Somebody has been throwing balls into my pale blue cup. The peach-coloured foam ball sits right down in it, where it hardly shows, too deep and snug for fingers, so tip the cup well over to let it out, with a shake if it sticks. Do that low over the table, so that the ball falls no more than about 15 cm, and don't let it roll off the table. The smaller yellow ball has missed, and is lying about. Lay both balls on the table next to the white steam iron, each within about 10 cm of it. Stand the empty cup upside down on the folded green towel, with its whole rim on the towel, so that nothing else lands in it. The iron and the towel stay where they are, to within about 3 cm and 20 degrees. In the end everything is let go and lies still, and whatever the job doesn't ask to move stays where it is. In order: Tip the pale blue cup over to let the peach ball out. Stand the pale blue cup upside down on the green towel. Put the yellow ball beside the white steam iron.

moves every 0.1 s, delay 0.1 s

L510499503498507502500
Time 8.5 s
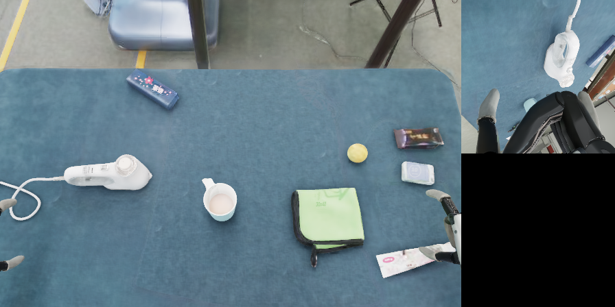C568 R597669283450574545506451587104e613598206 L392668279553573543492454588100e376597202

L521498506496514504500
L529498509495517505500
L532499510495517505500
L521499507497511503500
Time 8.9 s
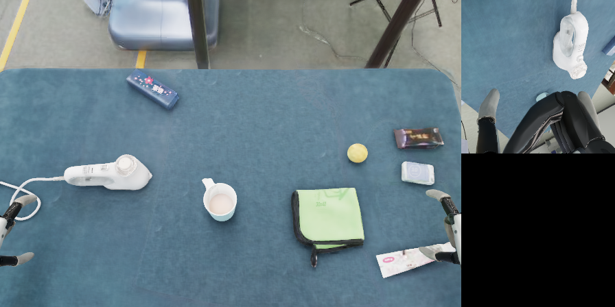C568 R597669283450574545506451587104e613598206 L401667281556578529511459590100e376592207

L521500507497509503500
L528502509496511504500
L532500510497512503500
L532500510497511503500
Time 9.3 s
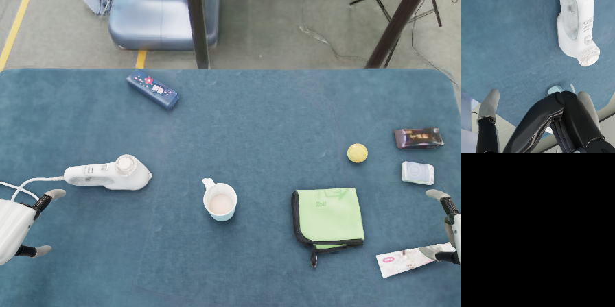C568 R597669283450574545506451587104e613598206 L412668285556581517526464589100e377588214

L534501510497511503500
L535501511497511503500
L535501511497511503500
L536501512497511503500
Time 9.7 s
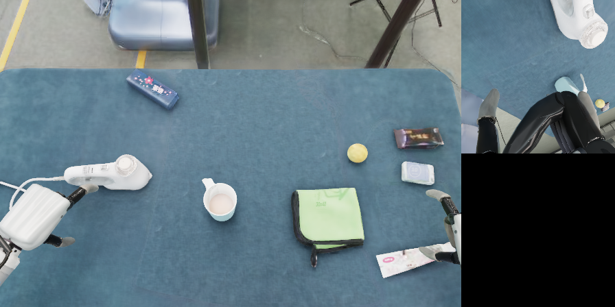C568 R597669283450574545506451587104e613598206 L425668288554584504541469586100e380585221

L536501512498510503500
L521500507499506502500
L522501506498506501500
L529503508497508502500
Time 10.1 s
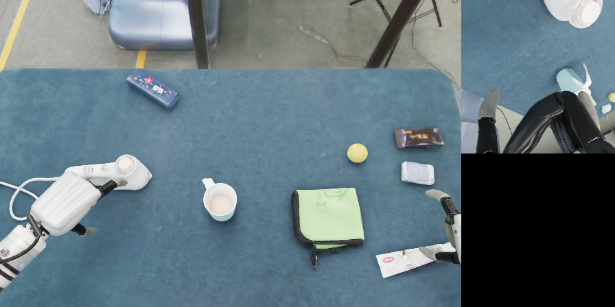C568 R597669283450574545506451587104e613598206 L437669292551586496552473581100e383584228

L537502511498510503500
L522501507499506502500
L522501507498506501500
L528503509497508502500
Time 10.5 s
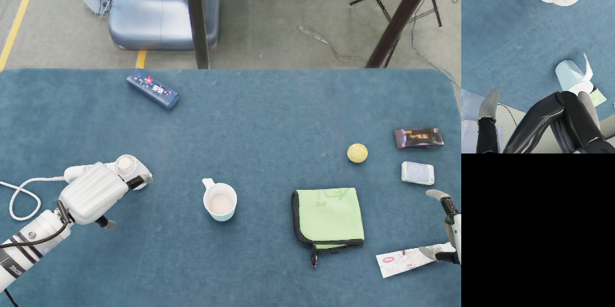C568 R597669283450574545506451587104e613598206 L448670295548587488561478576100e388583235

L537502511498511503500
L523502507499507502500
L522503507499507502500
L528505508497509503500
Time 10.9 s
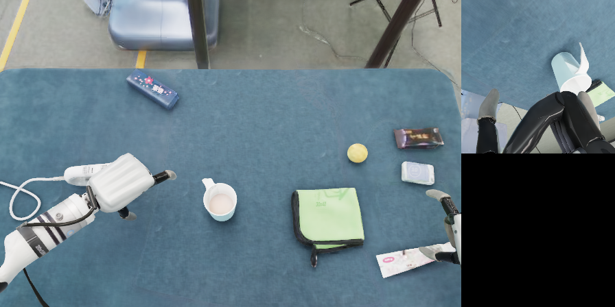C568 R597669283450574545506451587104e613598206 L459671298544588480569482570100e394583242

L537504510497511503500
L536505510498512504500
L535506510498513504500
L532506509498512504500
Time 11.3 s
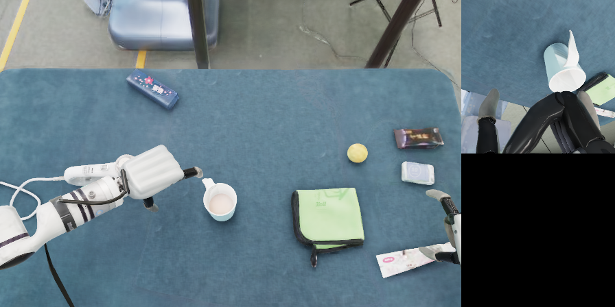C568 R597669283450574545506451587104e613598206 L472672302537588469579488560100e403583250

L529507508498513504500
L526507506498512504500
L522506506499511504500
L517504503499508502500
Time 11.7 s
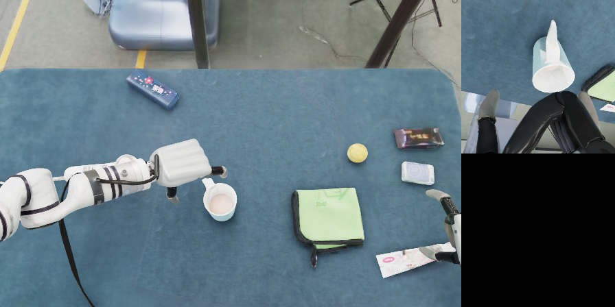C568 R597669283450574545506451587104e613598206 L483675304527587460588494547100e415584257

L513505503500508502500
L511505501499507502500
L510505501499507502500
L508504500499506502500
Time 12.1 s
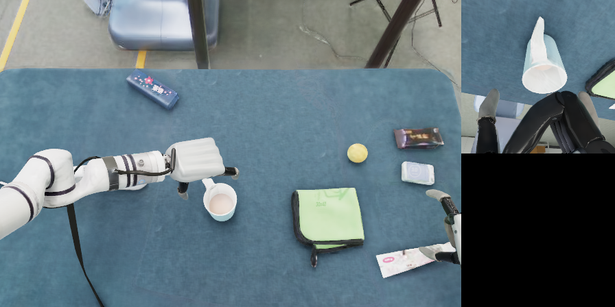C568 R597669283450574545506451587104e613598206 L488677305521587456592497538100e423587260

L507504501500505502500
L506502500500503501500
L505503500500503501500
L505504499499504501500
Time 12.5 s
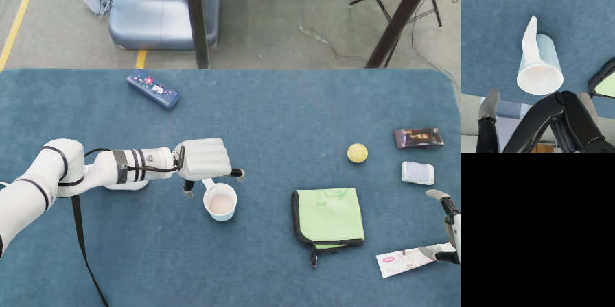C568 R597669283450574545506451587104e613598206 L490678306517587454594500533100e428589261

L505504499499504501500
L503502499
hold
hold
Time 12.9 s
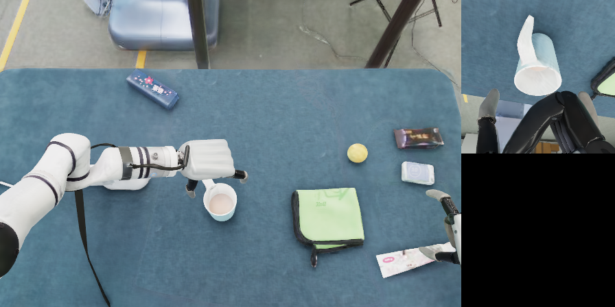C568 R597669283450574545506451587104e613598206 L492679306514587452595501530100e430592261

hold
L502511496
L502520493500501500500
L502522492
L501515495
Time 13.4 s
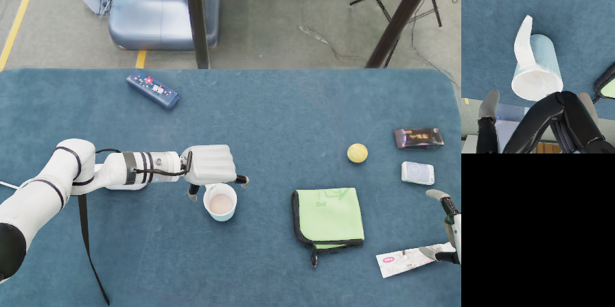C568 R597669283450574545506451587104e613598206 L492684304513587452596501529100e431595261

L501512496
L501510497
L501510497500500500500
L500508498
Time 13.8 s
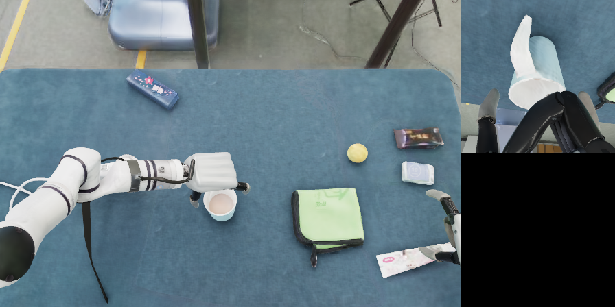C568 R597669283450574545506451587104e613598206 L493688302513587452596501528100e431598261

L500507498
L500507497
L500507497
L500506498
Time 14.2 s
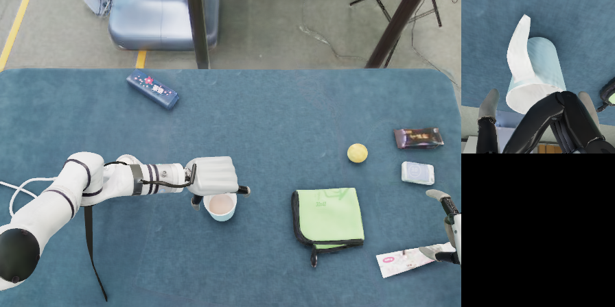C568 R597669283450574545506451587104e613598206 L493691301513587452596501528100e431601260

L500503500
hold
hold
hold
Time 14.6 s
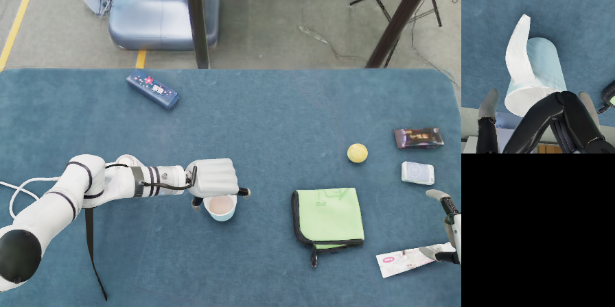C568 R597669283450574545506451587104e613598206 L493692300513587452596501528100e431601260

hold
L500500501500500499460
L500500500500500499460
L500500499500500500460
L500500499500500500460
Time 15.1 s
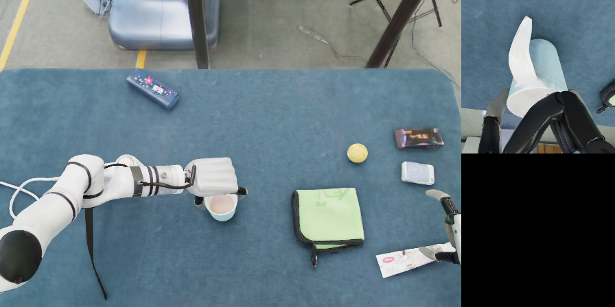C568 R597669283450574545506451587104e613598206 L493692301514587452596500528072e431602260

L500500500500501500460
L500500500500501500460
hold
hold
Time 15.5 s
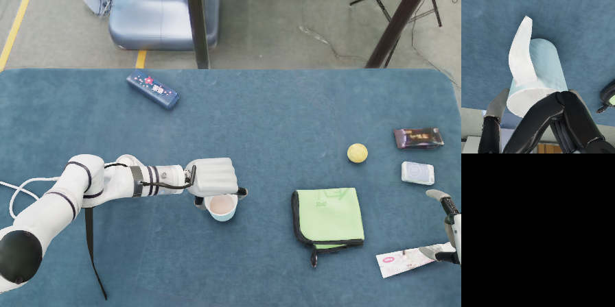C568 R597669283450574545506451587104e613598206 L493692301514587452596500528072e431602260

L501494497506504500490
L501488495512508499490
L501487494514509498490
L501489495515509498490
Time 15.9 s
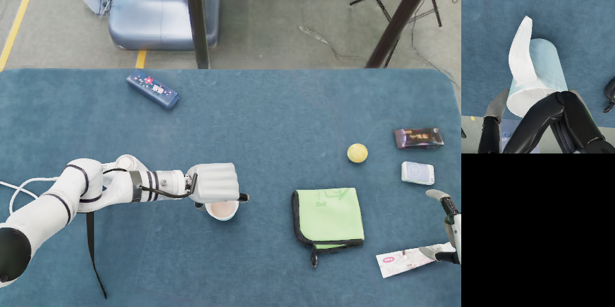C568 R597669283450574545506451587104e613598206 L494690299510592463598497519072e429599260

L502493492514509498490
L502495491515509498490
L502497488515509498490
L502498487515510498490
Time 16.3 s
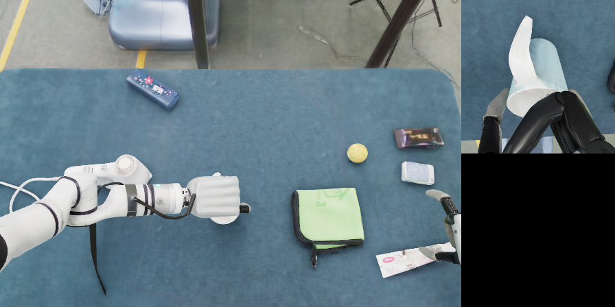C568 R597669283450574545506451587104e613598206 L495687296508598484600492502072e424597259

L502500487515510498490
L503501486515510497490
L504502484514510497490
L505504483514510498490
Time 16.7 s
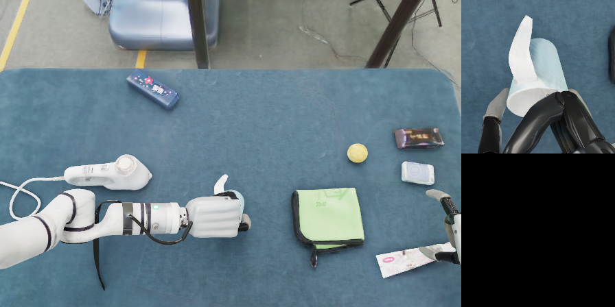C568 R597669283450574545506451587104e613598206 L496688291510599508598491484072e419599258

L505505483515510498490
L505506483515510498490
L505507483514510498490
L505508483514510497490
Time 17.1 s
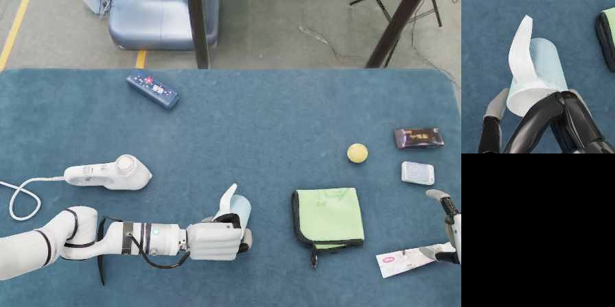C568 R597669283450574545506451587104e613598206 L498690284515594529594495467072e417604256

L504509484515510497490
L504510484515510498490
L504511485515510499490
L503511486515511499490
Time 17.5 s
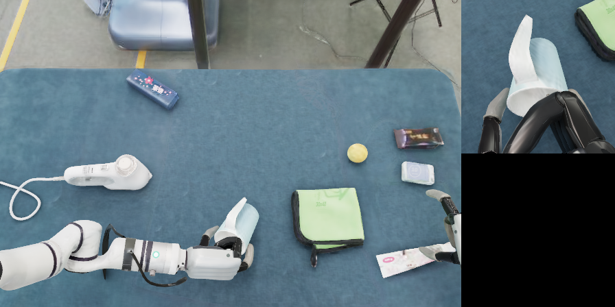C568 R597669283450574545506451587104e613598206 L500693278524585548588502453072e416611254

L503512487515511498490
L503513488515510498490
L502514489515510498490
L502512491514509498490
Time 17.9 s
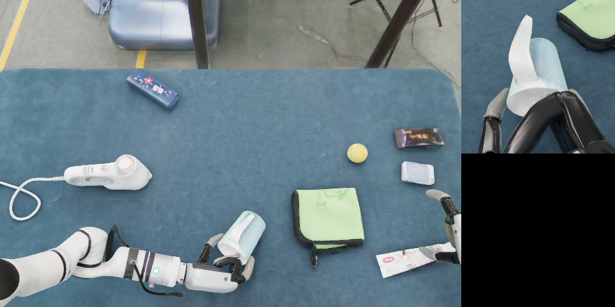C568 R597669283450574545506451587104e613598206 L501697274535571562580513441072e418618251

L501508495509506499490
L501507496506505499490
L501507498506505499490
L501508496506504500490
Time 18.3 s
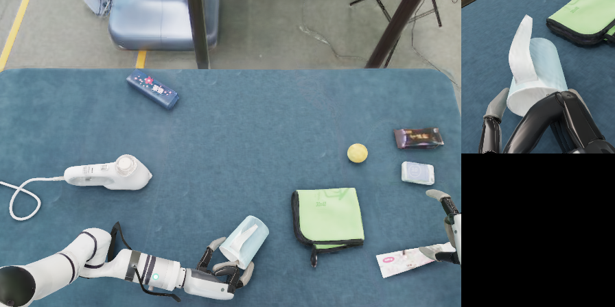C568 R597669283450574545506451587104e613598206 L502701272542561568574520436072e421624249

L501507497506504500490
L500507498505503500490
L500507498505503499490
L500505498
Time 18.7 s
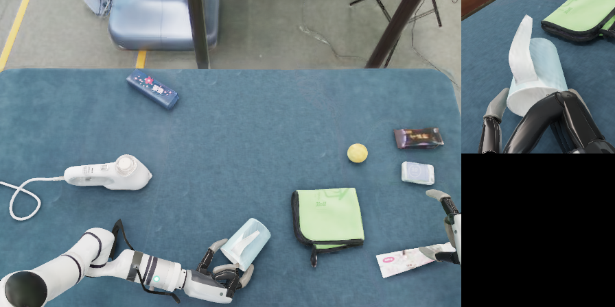C568 R597669283450574545506451587104e613598206 L502703271546554570571526434072e423627248

L500503498
hold
hold
hold
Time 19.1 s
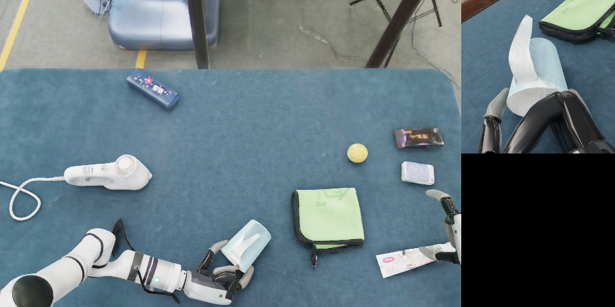C568 R597669283450574545506451587104e613597206 L502704271547553571570526434072e424629246

R490501501496494501488 L499500500500500500533
R480502502492488502488 L499500500500500500533
R471504503490485502500 L499500500500500500524
R468507503490484502500 L499500501500500500506
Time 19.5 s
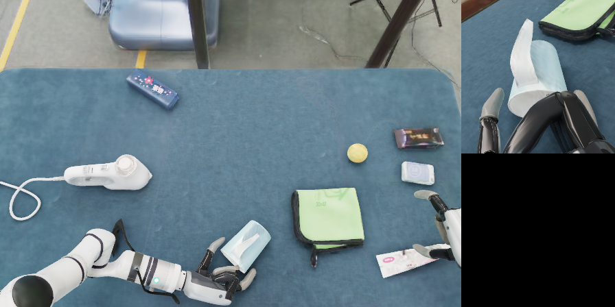C568 R592669284444575534498457590094e613593209 L502704270547553570570526434091e424629246

R480505502494490500500
R481505503495492499500
R472508503493491501500
R469507504494490502500
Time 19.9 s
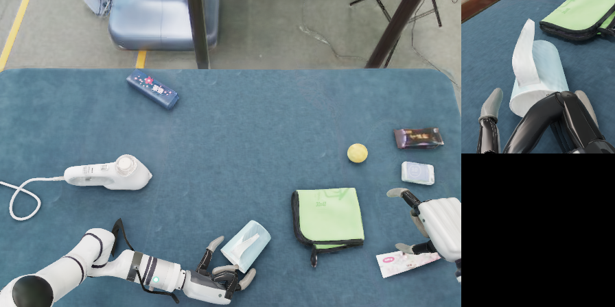C568 R581672285438577518484466593094e612589215 L502704271547553571570526434092e423629246

R470507503494491501500 L492493492498498498500
R468509504493491501500 L483485485496496497500
R466508504493490502500 L477482485496495497500
R466509503494490501500 L474482490496494496500
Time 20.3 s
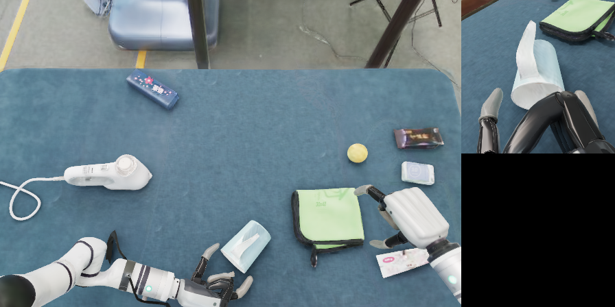C568 R568674287435576502472474592094e610588222 L498700266547554570573521435092e417626246

R465510503494490501500 L473482491495494496500
R465510503494491502500 L474482492495494496500
R466511504494491501500 L475480494495494495500
R466512503493490501500 L475479496495493495500
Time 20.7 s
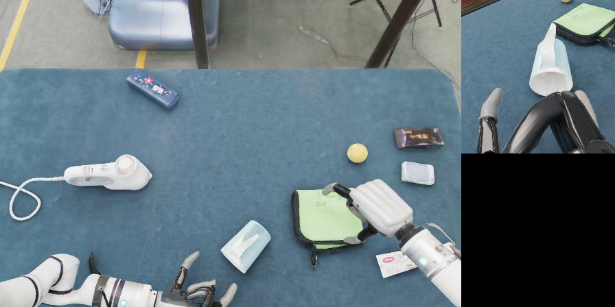C568 R554678289434574487461481590094e606588230 L489693261545556570578512439092e406621243

R466511503494490501500 L476478497496493495500
R467512503494490501500 L480479498496494495500
R466513502493489501500 L484481499496495496500
R469512502494490501500 L487483500496496496500
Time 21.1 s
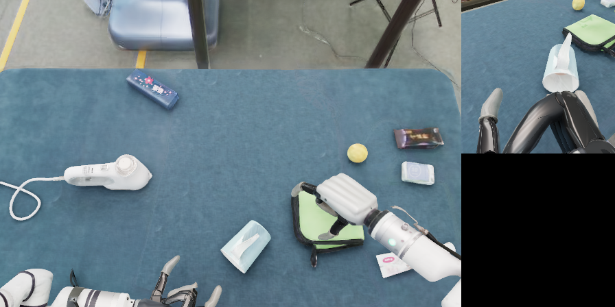C568 R540682291435570471449488585094e600591239 L480684259544557570584503445092e398617239

R471512501494490501500 L490487501497497497500
R475513500494490501500 L494491501499497499500
R478511500495490500500 L496493501499498499500
R486508500497493500500 L497496501
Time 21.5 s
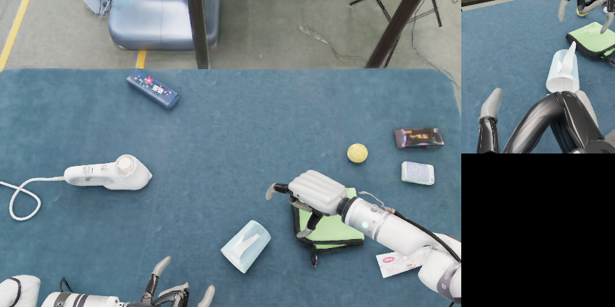C568 R529687291438565456438494579094e593594247 L477680259543558569586497449092e395614238

R488507500498494500500 L498498502
R490508498497495500500 L499499502
R490506498497495501500
R492505499498495501500
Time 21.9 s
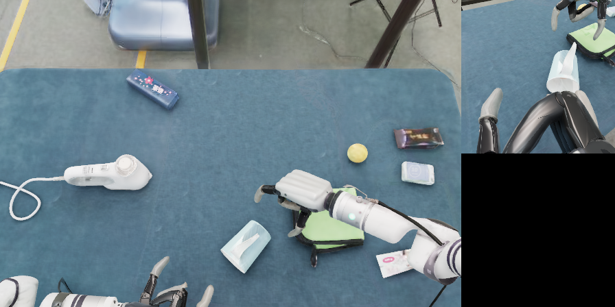C568 R524689291441562448433497574094e587597251 L477679259543558569586497449092e395614237

R493505499499496500500
R495503499499497500500
R495504498498497500500
R495505498498497500500
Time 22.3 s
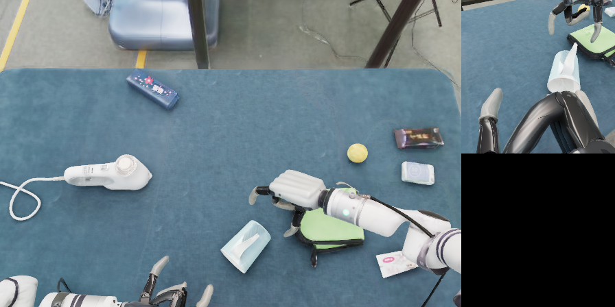C568 R522691291443560444429499571094e584600253 L477679259543558569586497449092e395614237

R494504498498497501500
R497502499
hold
hold
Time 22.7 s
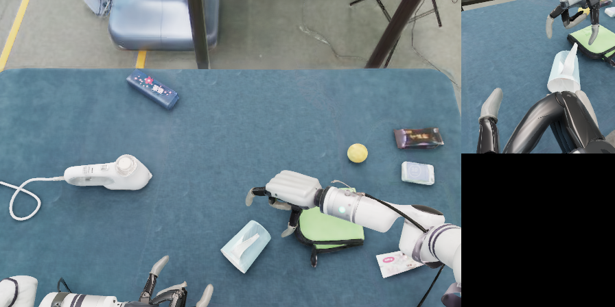C568 R520692291444559441427499569094e582602254 L477679260543558569586497449092e395614237

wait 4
R497512495
R494521491500501499500
R494522488
R496513494
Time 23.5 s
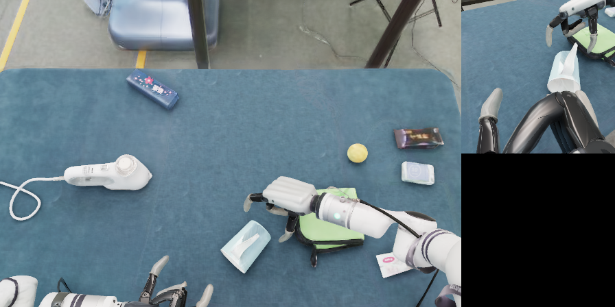C568 R519697288445559441427500568094e581605253 L477679260543558569586497449093e395614237

R496510495
R496510496500501499500
R496509496
R497507497
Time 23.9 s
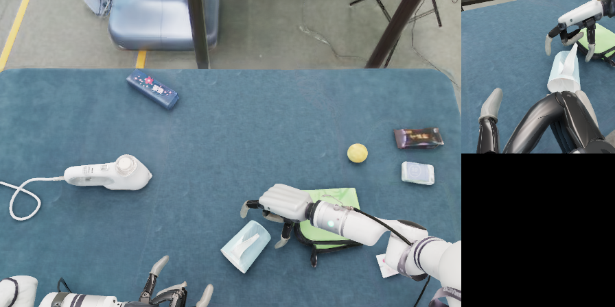C568 R517702286445559441427501569094e581609252 L477679260543558569586497449093e395614237

R498507497
R499504499
R498503499
R497504498
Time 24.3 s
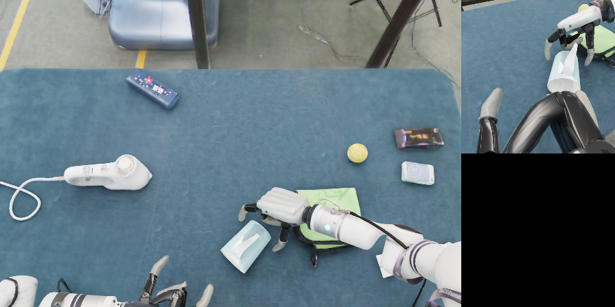C568 R516704284445559441428501569094e580610252 L477679260543558569586497449093e395614237

R496505496
R498503497
hold
hold
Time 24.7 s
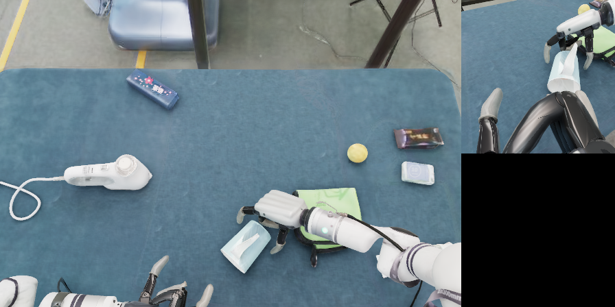C568 R515705283445559441428501569094e580611252 L477679260543558569586497449093e395614237

hold
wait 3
R500500501500501500460
R500500501500501500460
R501500500499500500460
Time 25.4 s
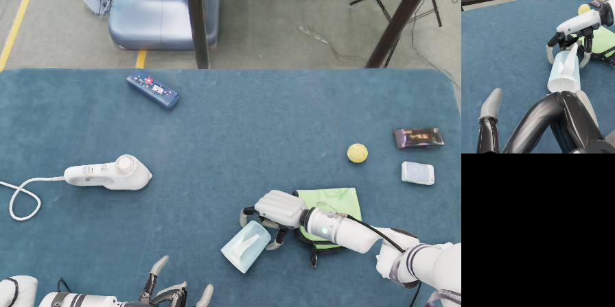C568 R515705283444559442428501570067e580612252 L477679260543558569586497449093e395614237

R501500500500500500460
R500500500500500500460
R500500500500500500460
hold
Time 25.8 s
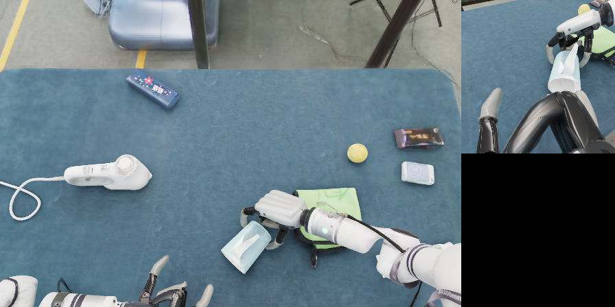C568 R515705283444559442428501570066e581611251 L477679260543558569586497449093e395614237

hold
R497487507500507501490
R494474515500514501490
R490471523499519502490
R489475528498521502490
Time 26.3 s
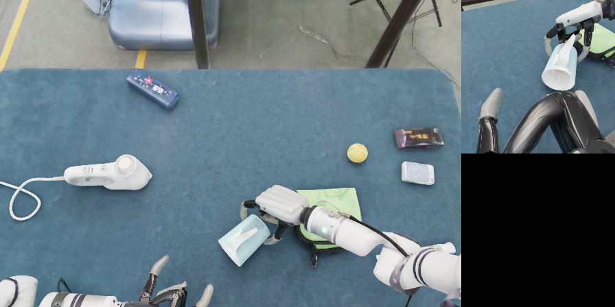C568 R514700288438560450437500578066e584607251 L477679260543558569586497449093e395614237

R488481530498521503490
R486485531498519504490
R489490520498513504490
R487495520498514503490
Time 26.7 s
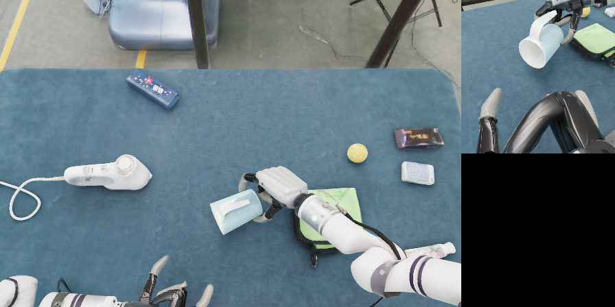C568 R510693300426558468460500592066e587606249 L477679260543558569586497449093e395614237

R486498528499518502490
R484500528499520503490
R486505523500519501490
R489506513500514497490
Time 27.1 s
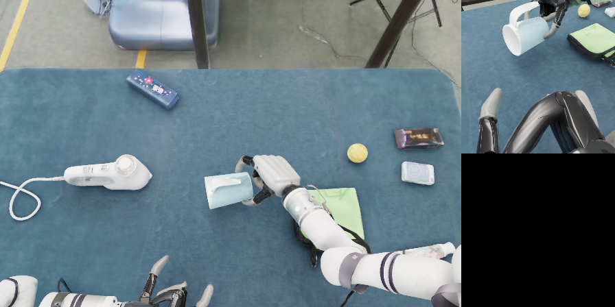C568 R506693311419558487484500599066e580608253 L477679260543558569586497449093e395614237

R490505508501510493490
R490499504501506487490
R489495499500503483490
R487491499501501482490
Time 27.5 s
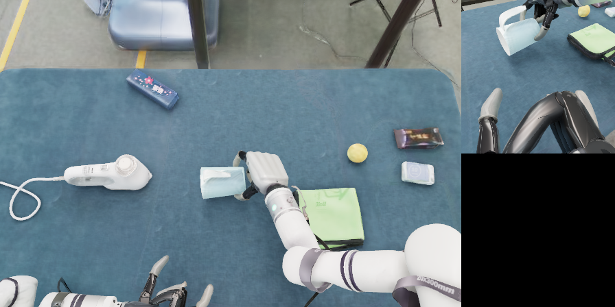C568 R503694314428570497496500600066e567608258 L477679260543558569586497449093e395614237

R488491499501500482490
R486492498501500482490
R485493499501501481490
R483493499501501481490
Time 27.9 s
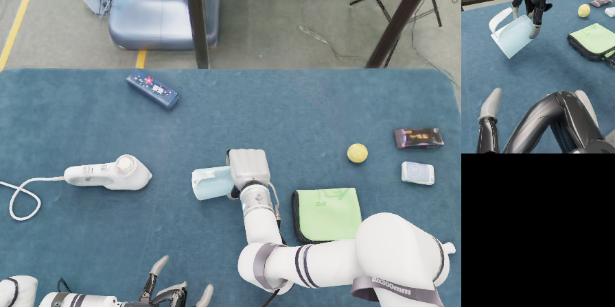C568 R499691314451587498496500600066e550601262 L477679260543558569586497449093e395614237

R482492499501500482490
R482491498501500482490
R482490498501501482490
R482490498501501483490
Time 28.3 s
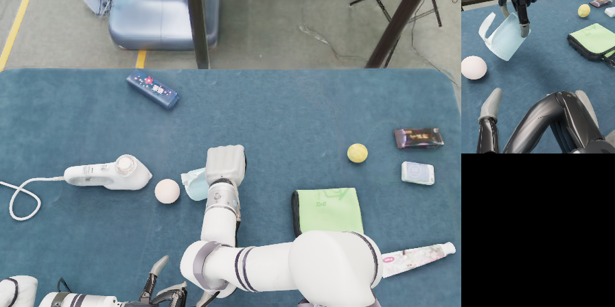C568 R493688314478598499495500600066e530598259 L477679260543558569586497449093e395614237

R484491498501501485490
R488494498501501490490
R492496498500501494490
R497498499500500497490
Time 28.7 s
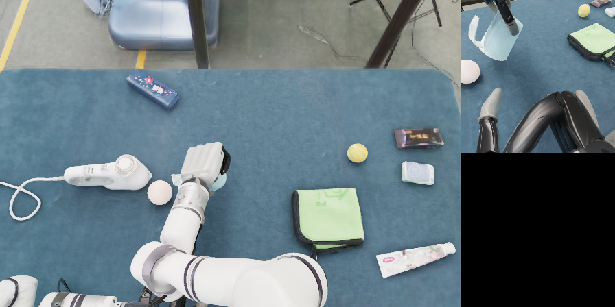C568 R488685313498600500496499600066e517600253 L477679260543558569586497449093e395614237

R498499499
hold
hold
hold
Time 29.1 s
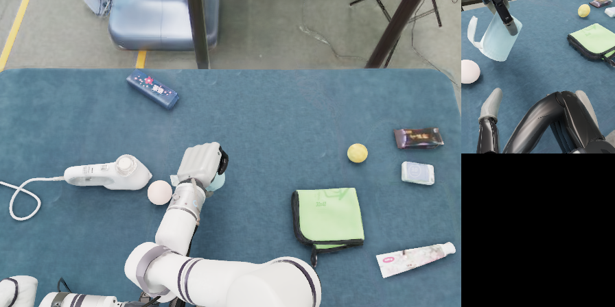C568 R487684313499600500496499600066e516600252 L477679260543558569586497449093e395614237

hold
R518490497500502494490
R535479493499503488490
R540480494500504488490
R537487494500503490490
R536492492499502490490
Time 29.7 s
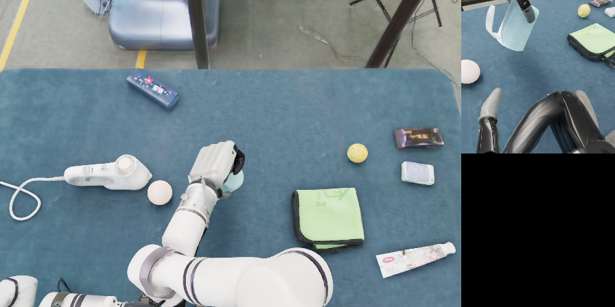C568 R499678310513599500499500600066e518596254 L477679260543558569586497449093e395614237

R522494496500502494490
R522497496500502495490
R530498494500501493490
R539497493500502492490
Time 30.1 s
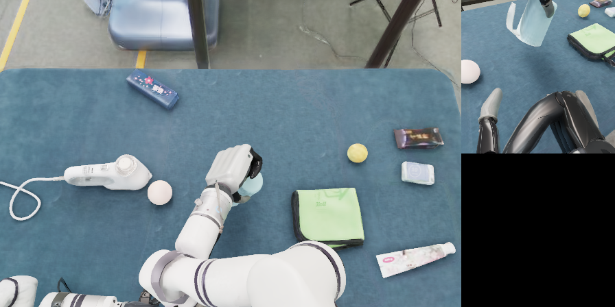C568 R510677308522597499501501600066e521594256 L477679260543558569586497449093e395614237

R524497496500502495490
R524498496500502495490
R530499494500501493490
R538500492500502492490
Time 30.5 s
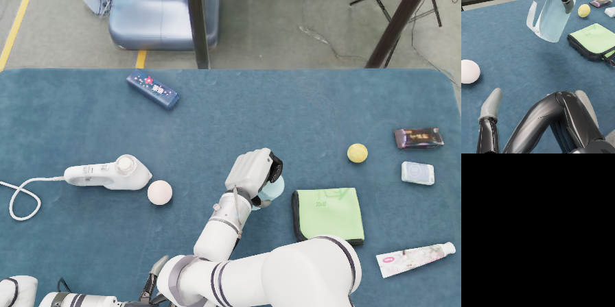C568 R521676305530595498503501600066e525594258 L477679260543558569586497449093e395614237

R524500495500501495490
R525501495500502494490
R530502494500502493490
R538503492499502492490
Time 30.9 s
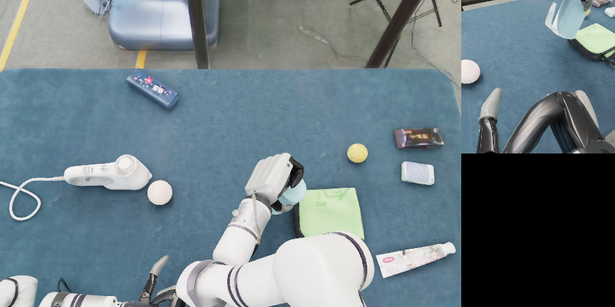C568 R532676303538592497506501600066e529595259 L477679260543558569586497449093e395614237

R524503494499501495490
R524504495500502494490
R529506494500502491490
R532508491499503490490
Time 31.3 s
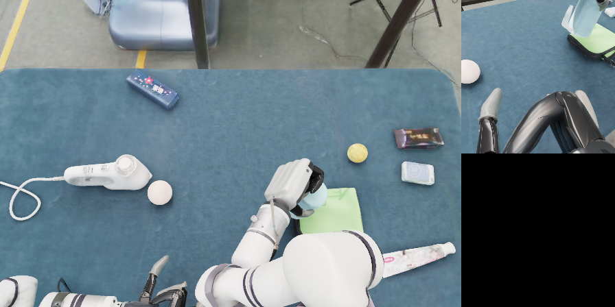C568 R544678300547588496508501600066e532598260 L477679260543558569586497449093e395614237

R521505495500502494490
R517507496500501495490
R516508497500501494490
R515508496499501494490
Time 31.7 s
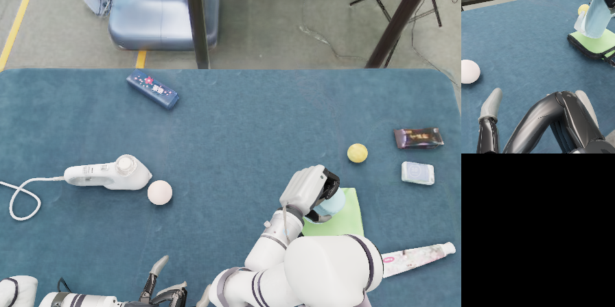C568 R552681298555584494511500599066e533603260 L477679260543558569586497449093e395614237

R511506497500501495490
R509505497500501496490
R508504498499501497490
R507504499500501497490
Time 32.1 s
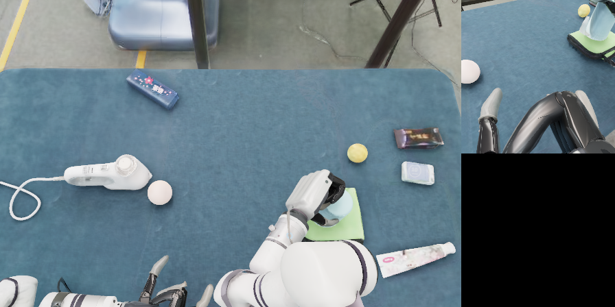C568 R557683297559580493512500599066e533607259 L477679260543558569586497449093e395614237

R506506499500501497490
R505507497499500497490
R505505498499500497490
R503503499
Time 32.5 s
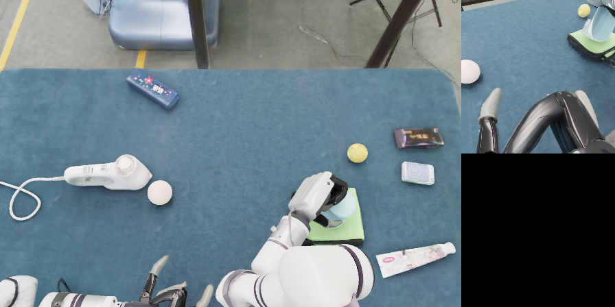C568 R559685296562578492513500599066e532610258 L477679260543558569586497449093e395614237

R501501500
hold
hold
R501501499500500500532
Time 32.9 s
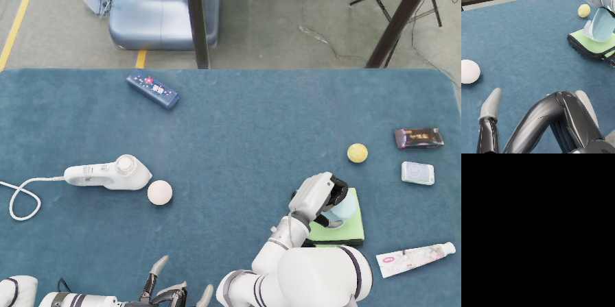C568 R559685296563577492513500599066e532610257 L477679260543558569586497449093e395614237

R501501499500500500532
R500501500500500500521
R500500500500500500506
hold
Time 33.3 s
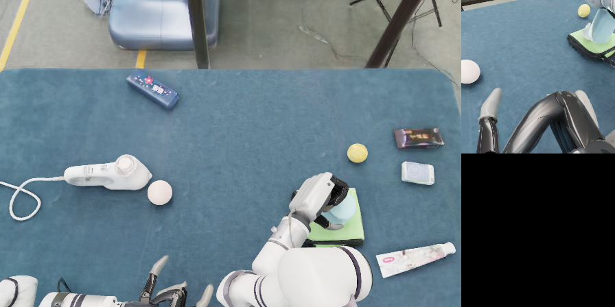C568 R559686296563577492513500599083e533610258 L477679260543558569586497449093e395614237

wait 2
R496486510500497504500
R492473519500495507500
R497471529500493510500
R504480531499491512500
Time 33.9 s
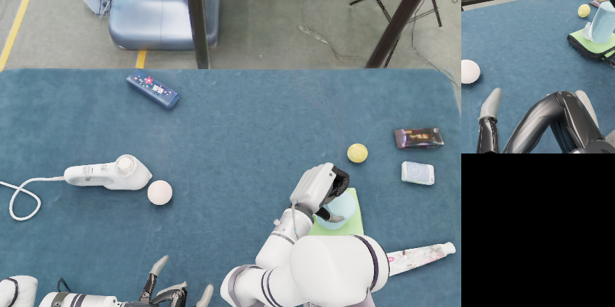C568 R558679301559581495508501600084e536602260 L477679260543558569586497449093e395614237

R508488521499494508500
R513495520499494507500
R515501526499492510500
R519500526500494508500
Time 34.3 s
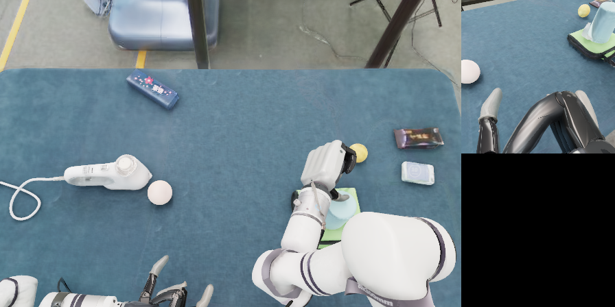C568 R561676311547588500496502600084e549590263 L477679260543558569586497449093e395614237

R520505525499494508500
R520510526499493509500
R524510525499493508500
R522515523499493508500
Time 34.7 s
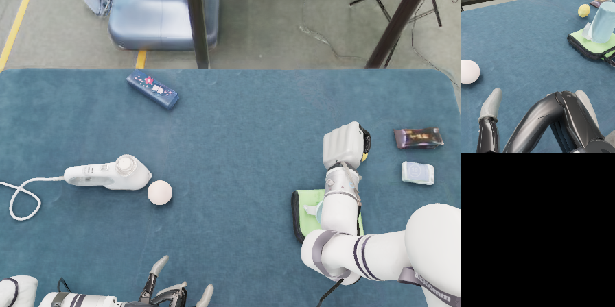C568 R568678322535594503486502599084e563586261 L477679260543558569586497449093e395614237

R521519522499493508500
R519518519499494507500
R513511511499496504500
R510510508499497502500
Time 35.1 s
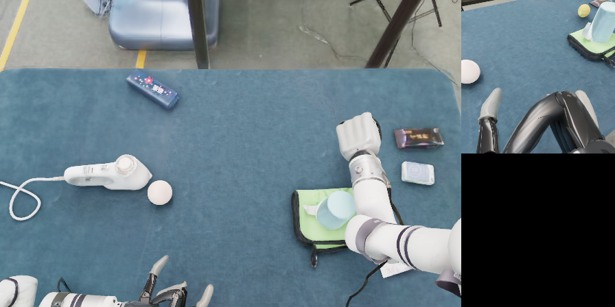C568 R575685330524597505477501597084e574589258 L477679260543558569586497449093e395614237

R508512508500497503500
R508513507500497504500
R505511505499497503500
R504508505499498502500
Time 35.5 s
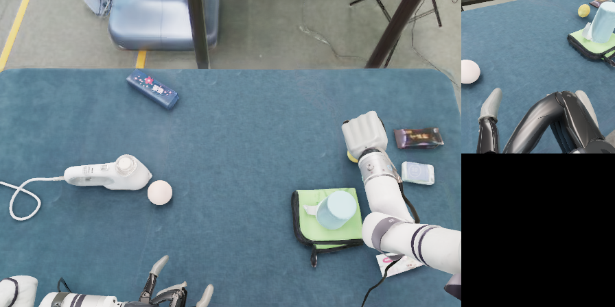C568 R579689333520598506473500596084e578593257 L477679260543558569586497449093e395614237

R502506504
R501506503500499501500
R500507502500499502500
R502507502
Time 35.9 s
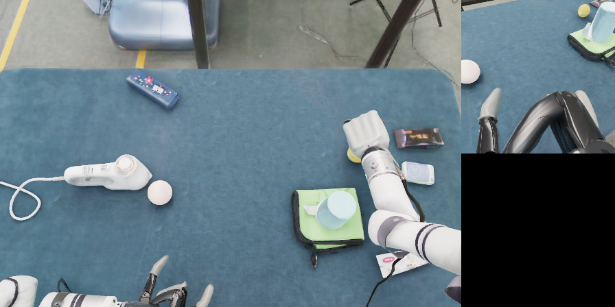C568 R580692335518598506471500596084e580595256 L477679260543558569586497449093e395614237

R502507502500499501500
R500504501
R499502500
hold
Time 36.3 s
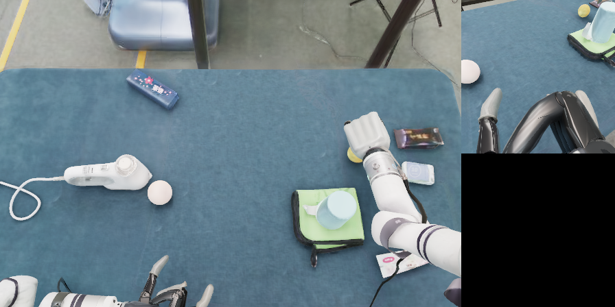C568 R581694335517598506470499595084e581598255 L477679260543558569586497449093e395614237

hold
R500511501500500501488
R501519501500500501488
R502522499
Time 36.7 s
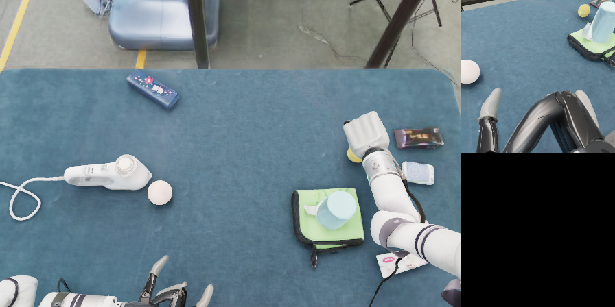C568 R581696336516598506470499595082e580600255 L477679260543558569586497449093e395614237

R501515500
R501511501
R501510500
R500510500
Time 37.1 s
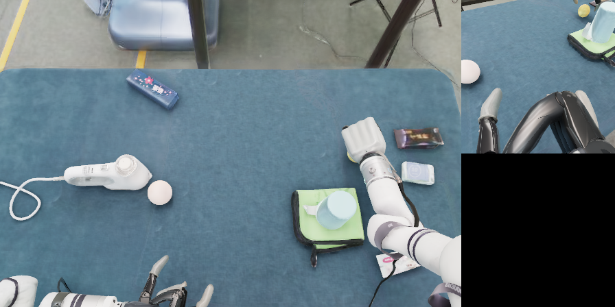C568 R582702336516599506470499595080e580606254 L477679260543558569586497449093e395614237

R500509500
R500507500
R501507500
R501507500
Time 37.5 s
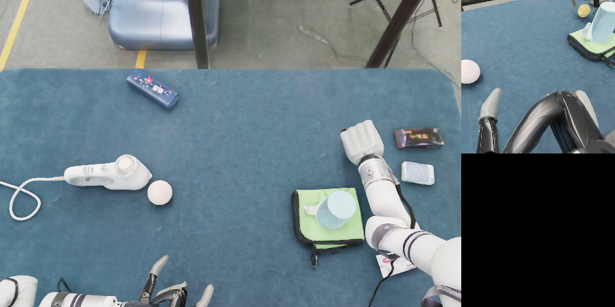C568 R582705336516599506470499595080e579610253 L477679260543558569586497449094e395614237

R501506500
R500503500
hold
hold
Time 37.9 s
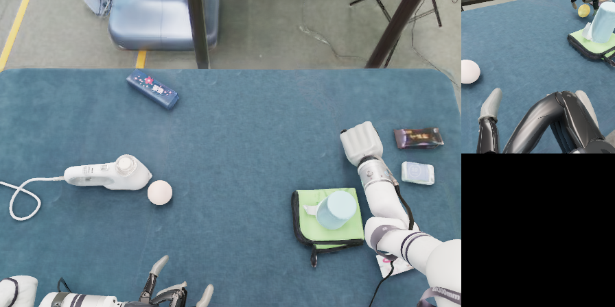C568 R583707336516599506470499595080e578612253 L477679260543558569586497449094e395614237

hold
R500500500500500500460
R500500500500500500460
R500500500500500500460
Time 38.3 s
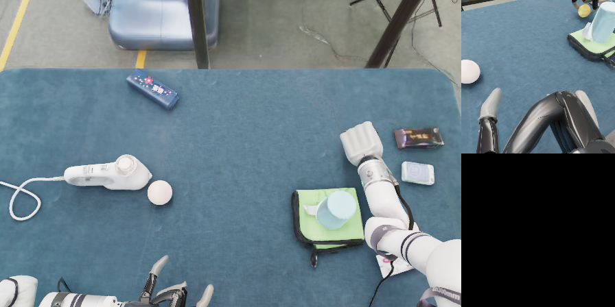C568 R583707336516599506470499595050e578612253 L477679260543558569586497449094e395614237

R500500500500500500460
R500500500500500500460
R500500500500500500460
hold
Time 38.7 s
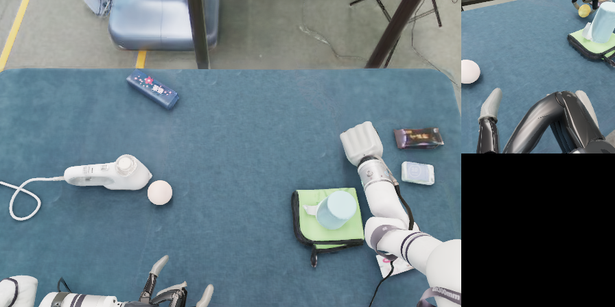C568 R583707336516599506470499595048e578611253 L477679260543558569586497449094e395614237

hold
R482489498499497503490
R464478496499495505490
R459476499500495505490
R464483499500496505490
R467489497499496504490
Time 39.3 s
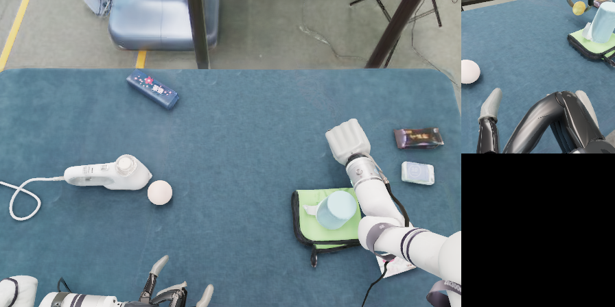C568 R570701334509599505464499593048e578604255 L477679260543558569586497449094e395614237

R467490498500497503490
R465491498500497503490
R464493497500497503490
R464494497500497503490
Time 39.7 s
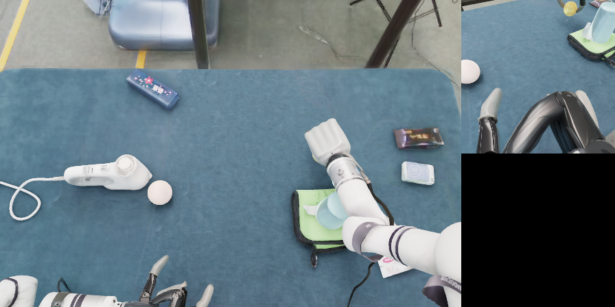C568 R556698333505600504460498592048e575600257 L477679260543558569586497449094e395614237

R463495497500497503490
R462497496499497503490
R463497496499498503490
R463498496500498503490
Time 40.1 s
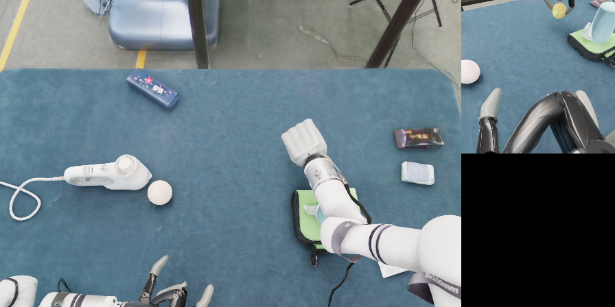C568 R541696331500600503457497590048e569599260 L477679260543558569586497449094e395614237

R462498496500497503490
R463499496499497502490
R463499496499497502490
R463499496500498503490
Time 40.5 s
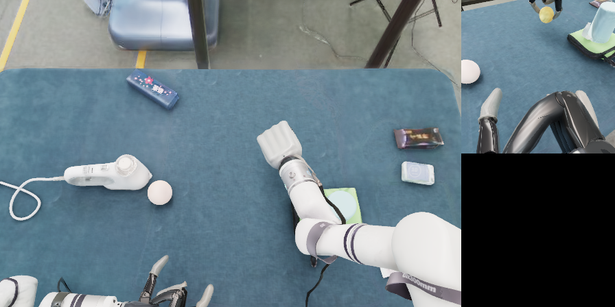C568 R526696330497600502453497588048e562599261 L477679260543558569586497449094e395614237

R463500496500498503490
R463500497500497502490
R463500497500497502490
R463501496499497503490
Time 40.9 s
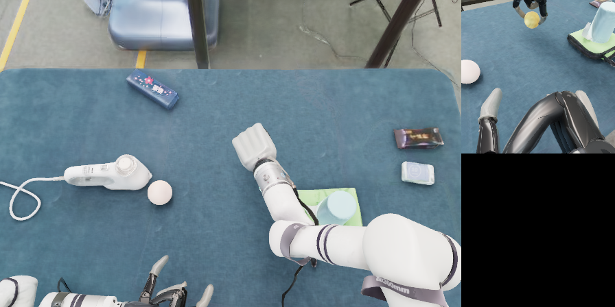C568 R511696328493600502451495587048e555601262 L477679260543558569586497449094e395614237

R463502495499497503490
R463502495499497503490
R463504495499497503490
R463504496500497503490
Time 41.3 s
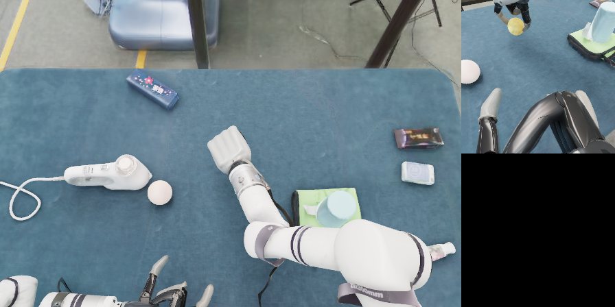C568 R496697327488599500448494585048e547604262 L477679260543558569586497449094e395614237

R463505496500497503490
R463507495499497503490
R464508495499496503490
R467508495499496503490
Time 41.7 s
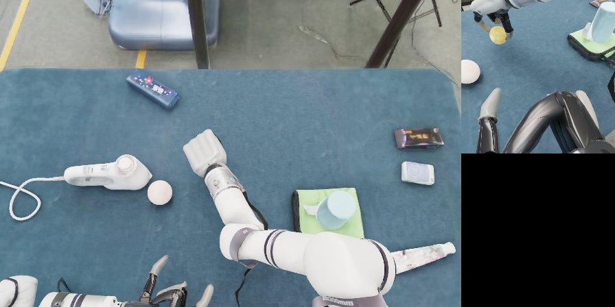C568 R482699325484599499444492583048e539609259 L477679260543558569586497449094e395614237

R479505497499497502490
R484506497499498502490
R485507499500498502490
R484508497500497502490
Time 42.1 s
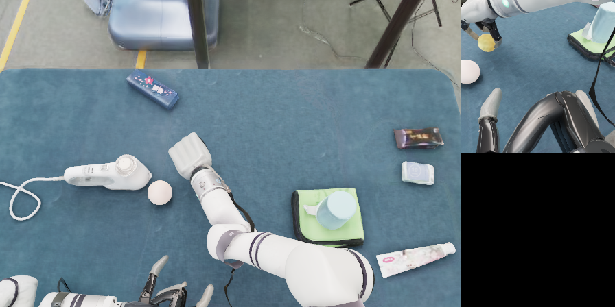C568 R473702325481598497442491581048e534613257 L477679260543558569586497449094e395614237

R487506497499498502490
R490504499
R492503500500499501490
R493504499
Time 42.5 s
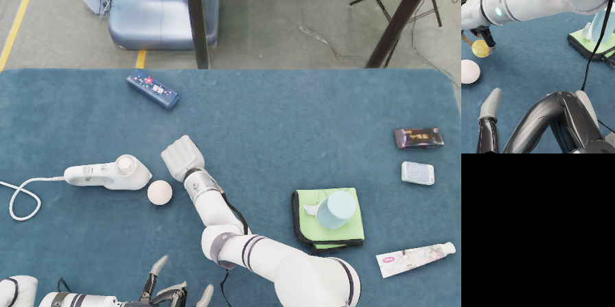C568 R468704324478598496440490580048e531617254 L477679260543558569586497449094e395614237

R494505499500498501490
R494505498
R495505499
R496503499
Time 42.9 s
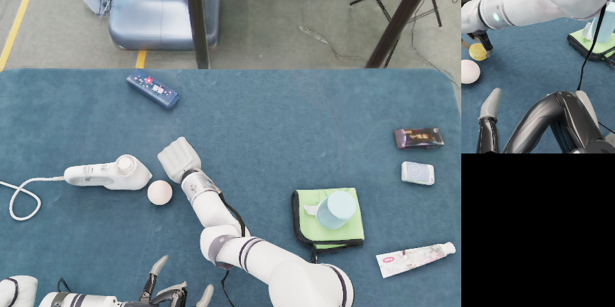C568 R466706324477597496439489578048e529620252 L477679260543558569586497449094e395614237

R497501499
hold
hold
hold
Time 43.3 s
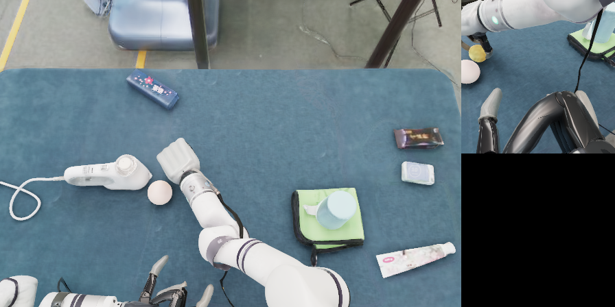C568 R466707323477597496439489578048e529621252 L477679260543558569586497449094e395614237

R499499500500499501533
R500499500500499501533
R502500501500500500524
R501499501500500500507
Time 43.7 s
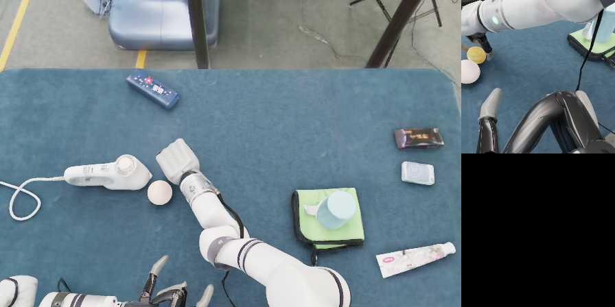C568 R465707323477597495438489578066e529621252 L477679260543558569586497449094e395614237

hold
hold
hold
R505481499
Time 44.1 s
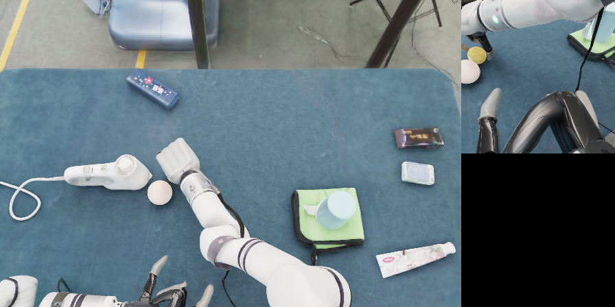C568 R465706323477597495438489578068e530619253 L477679260543558569586497449094e395614237

R510463498500501499500
R512452501
R510452497
R508460495
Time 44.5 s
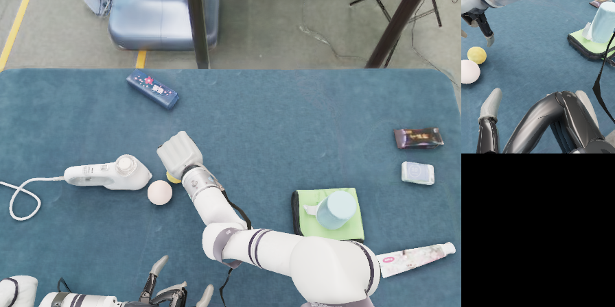C568 R469693322478597495439490578068e535606259 L477679260543558569586497449094e395614237

R507466496
R505477497
R503484498
R501492498
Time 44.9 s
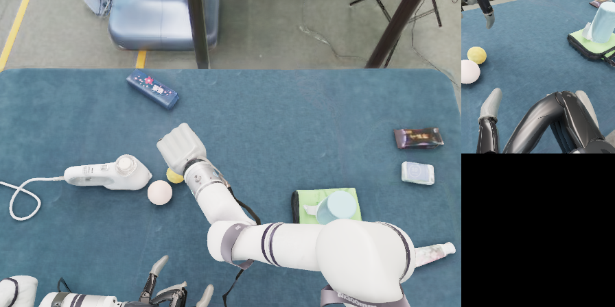C568 R472681320477597495439490579068e540594262 L477679260543558569586497449094e395614237

R500496500
hold
hold
hold
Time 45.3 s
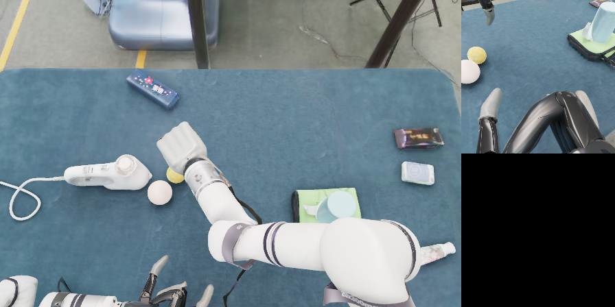C568 R472679320477597495439489579068e540593262 L477679260543558569586497449094e395614237

hold
hold
hold
hold
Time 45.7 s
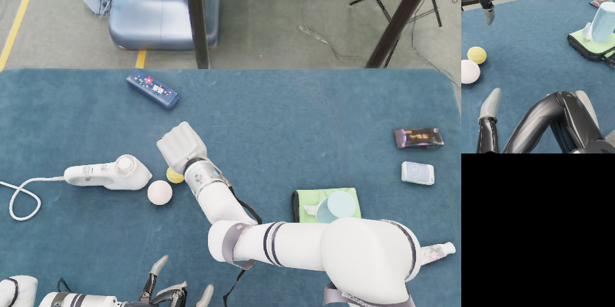C568 R472679320477597495439489579068e540593262 L477679260543558569586497449094e395614237

hold
hold
hold
hold
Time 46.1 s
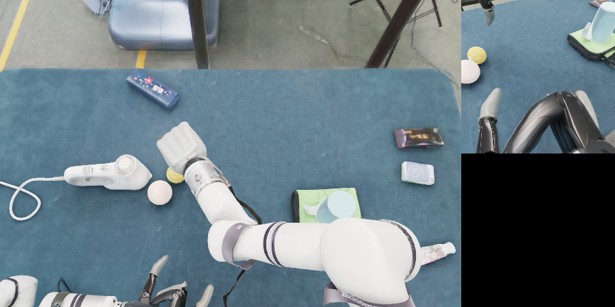C568 R472679320477597496439489579068e540593262 L477679260543558569586497449094e395614237

hold
hold
hold
hold
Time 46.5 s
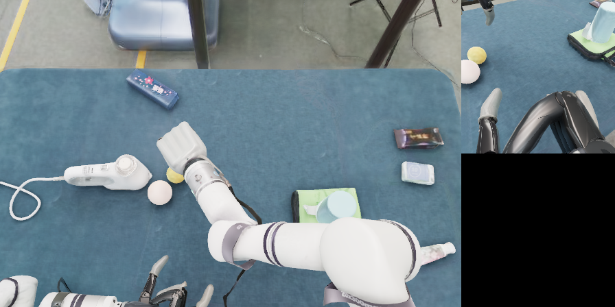C568 R472679320477597495439489578068e540593262 L477679260543558569586497449094e395614237

done
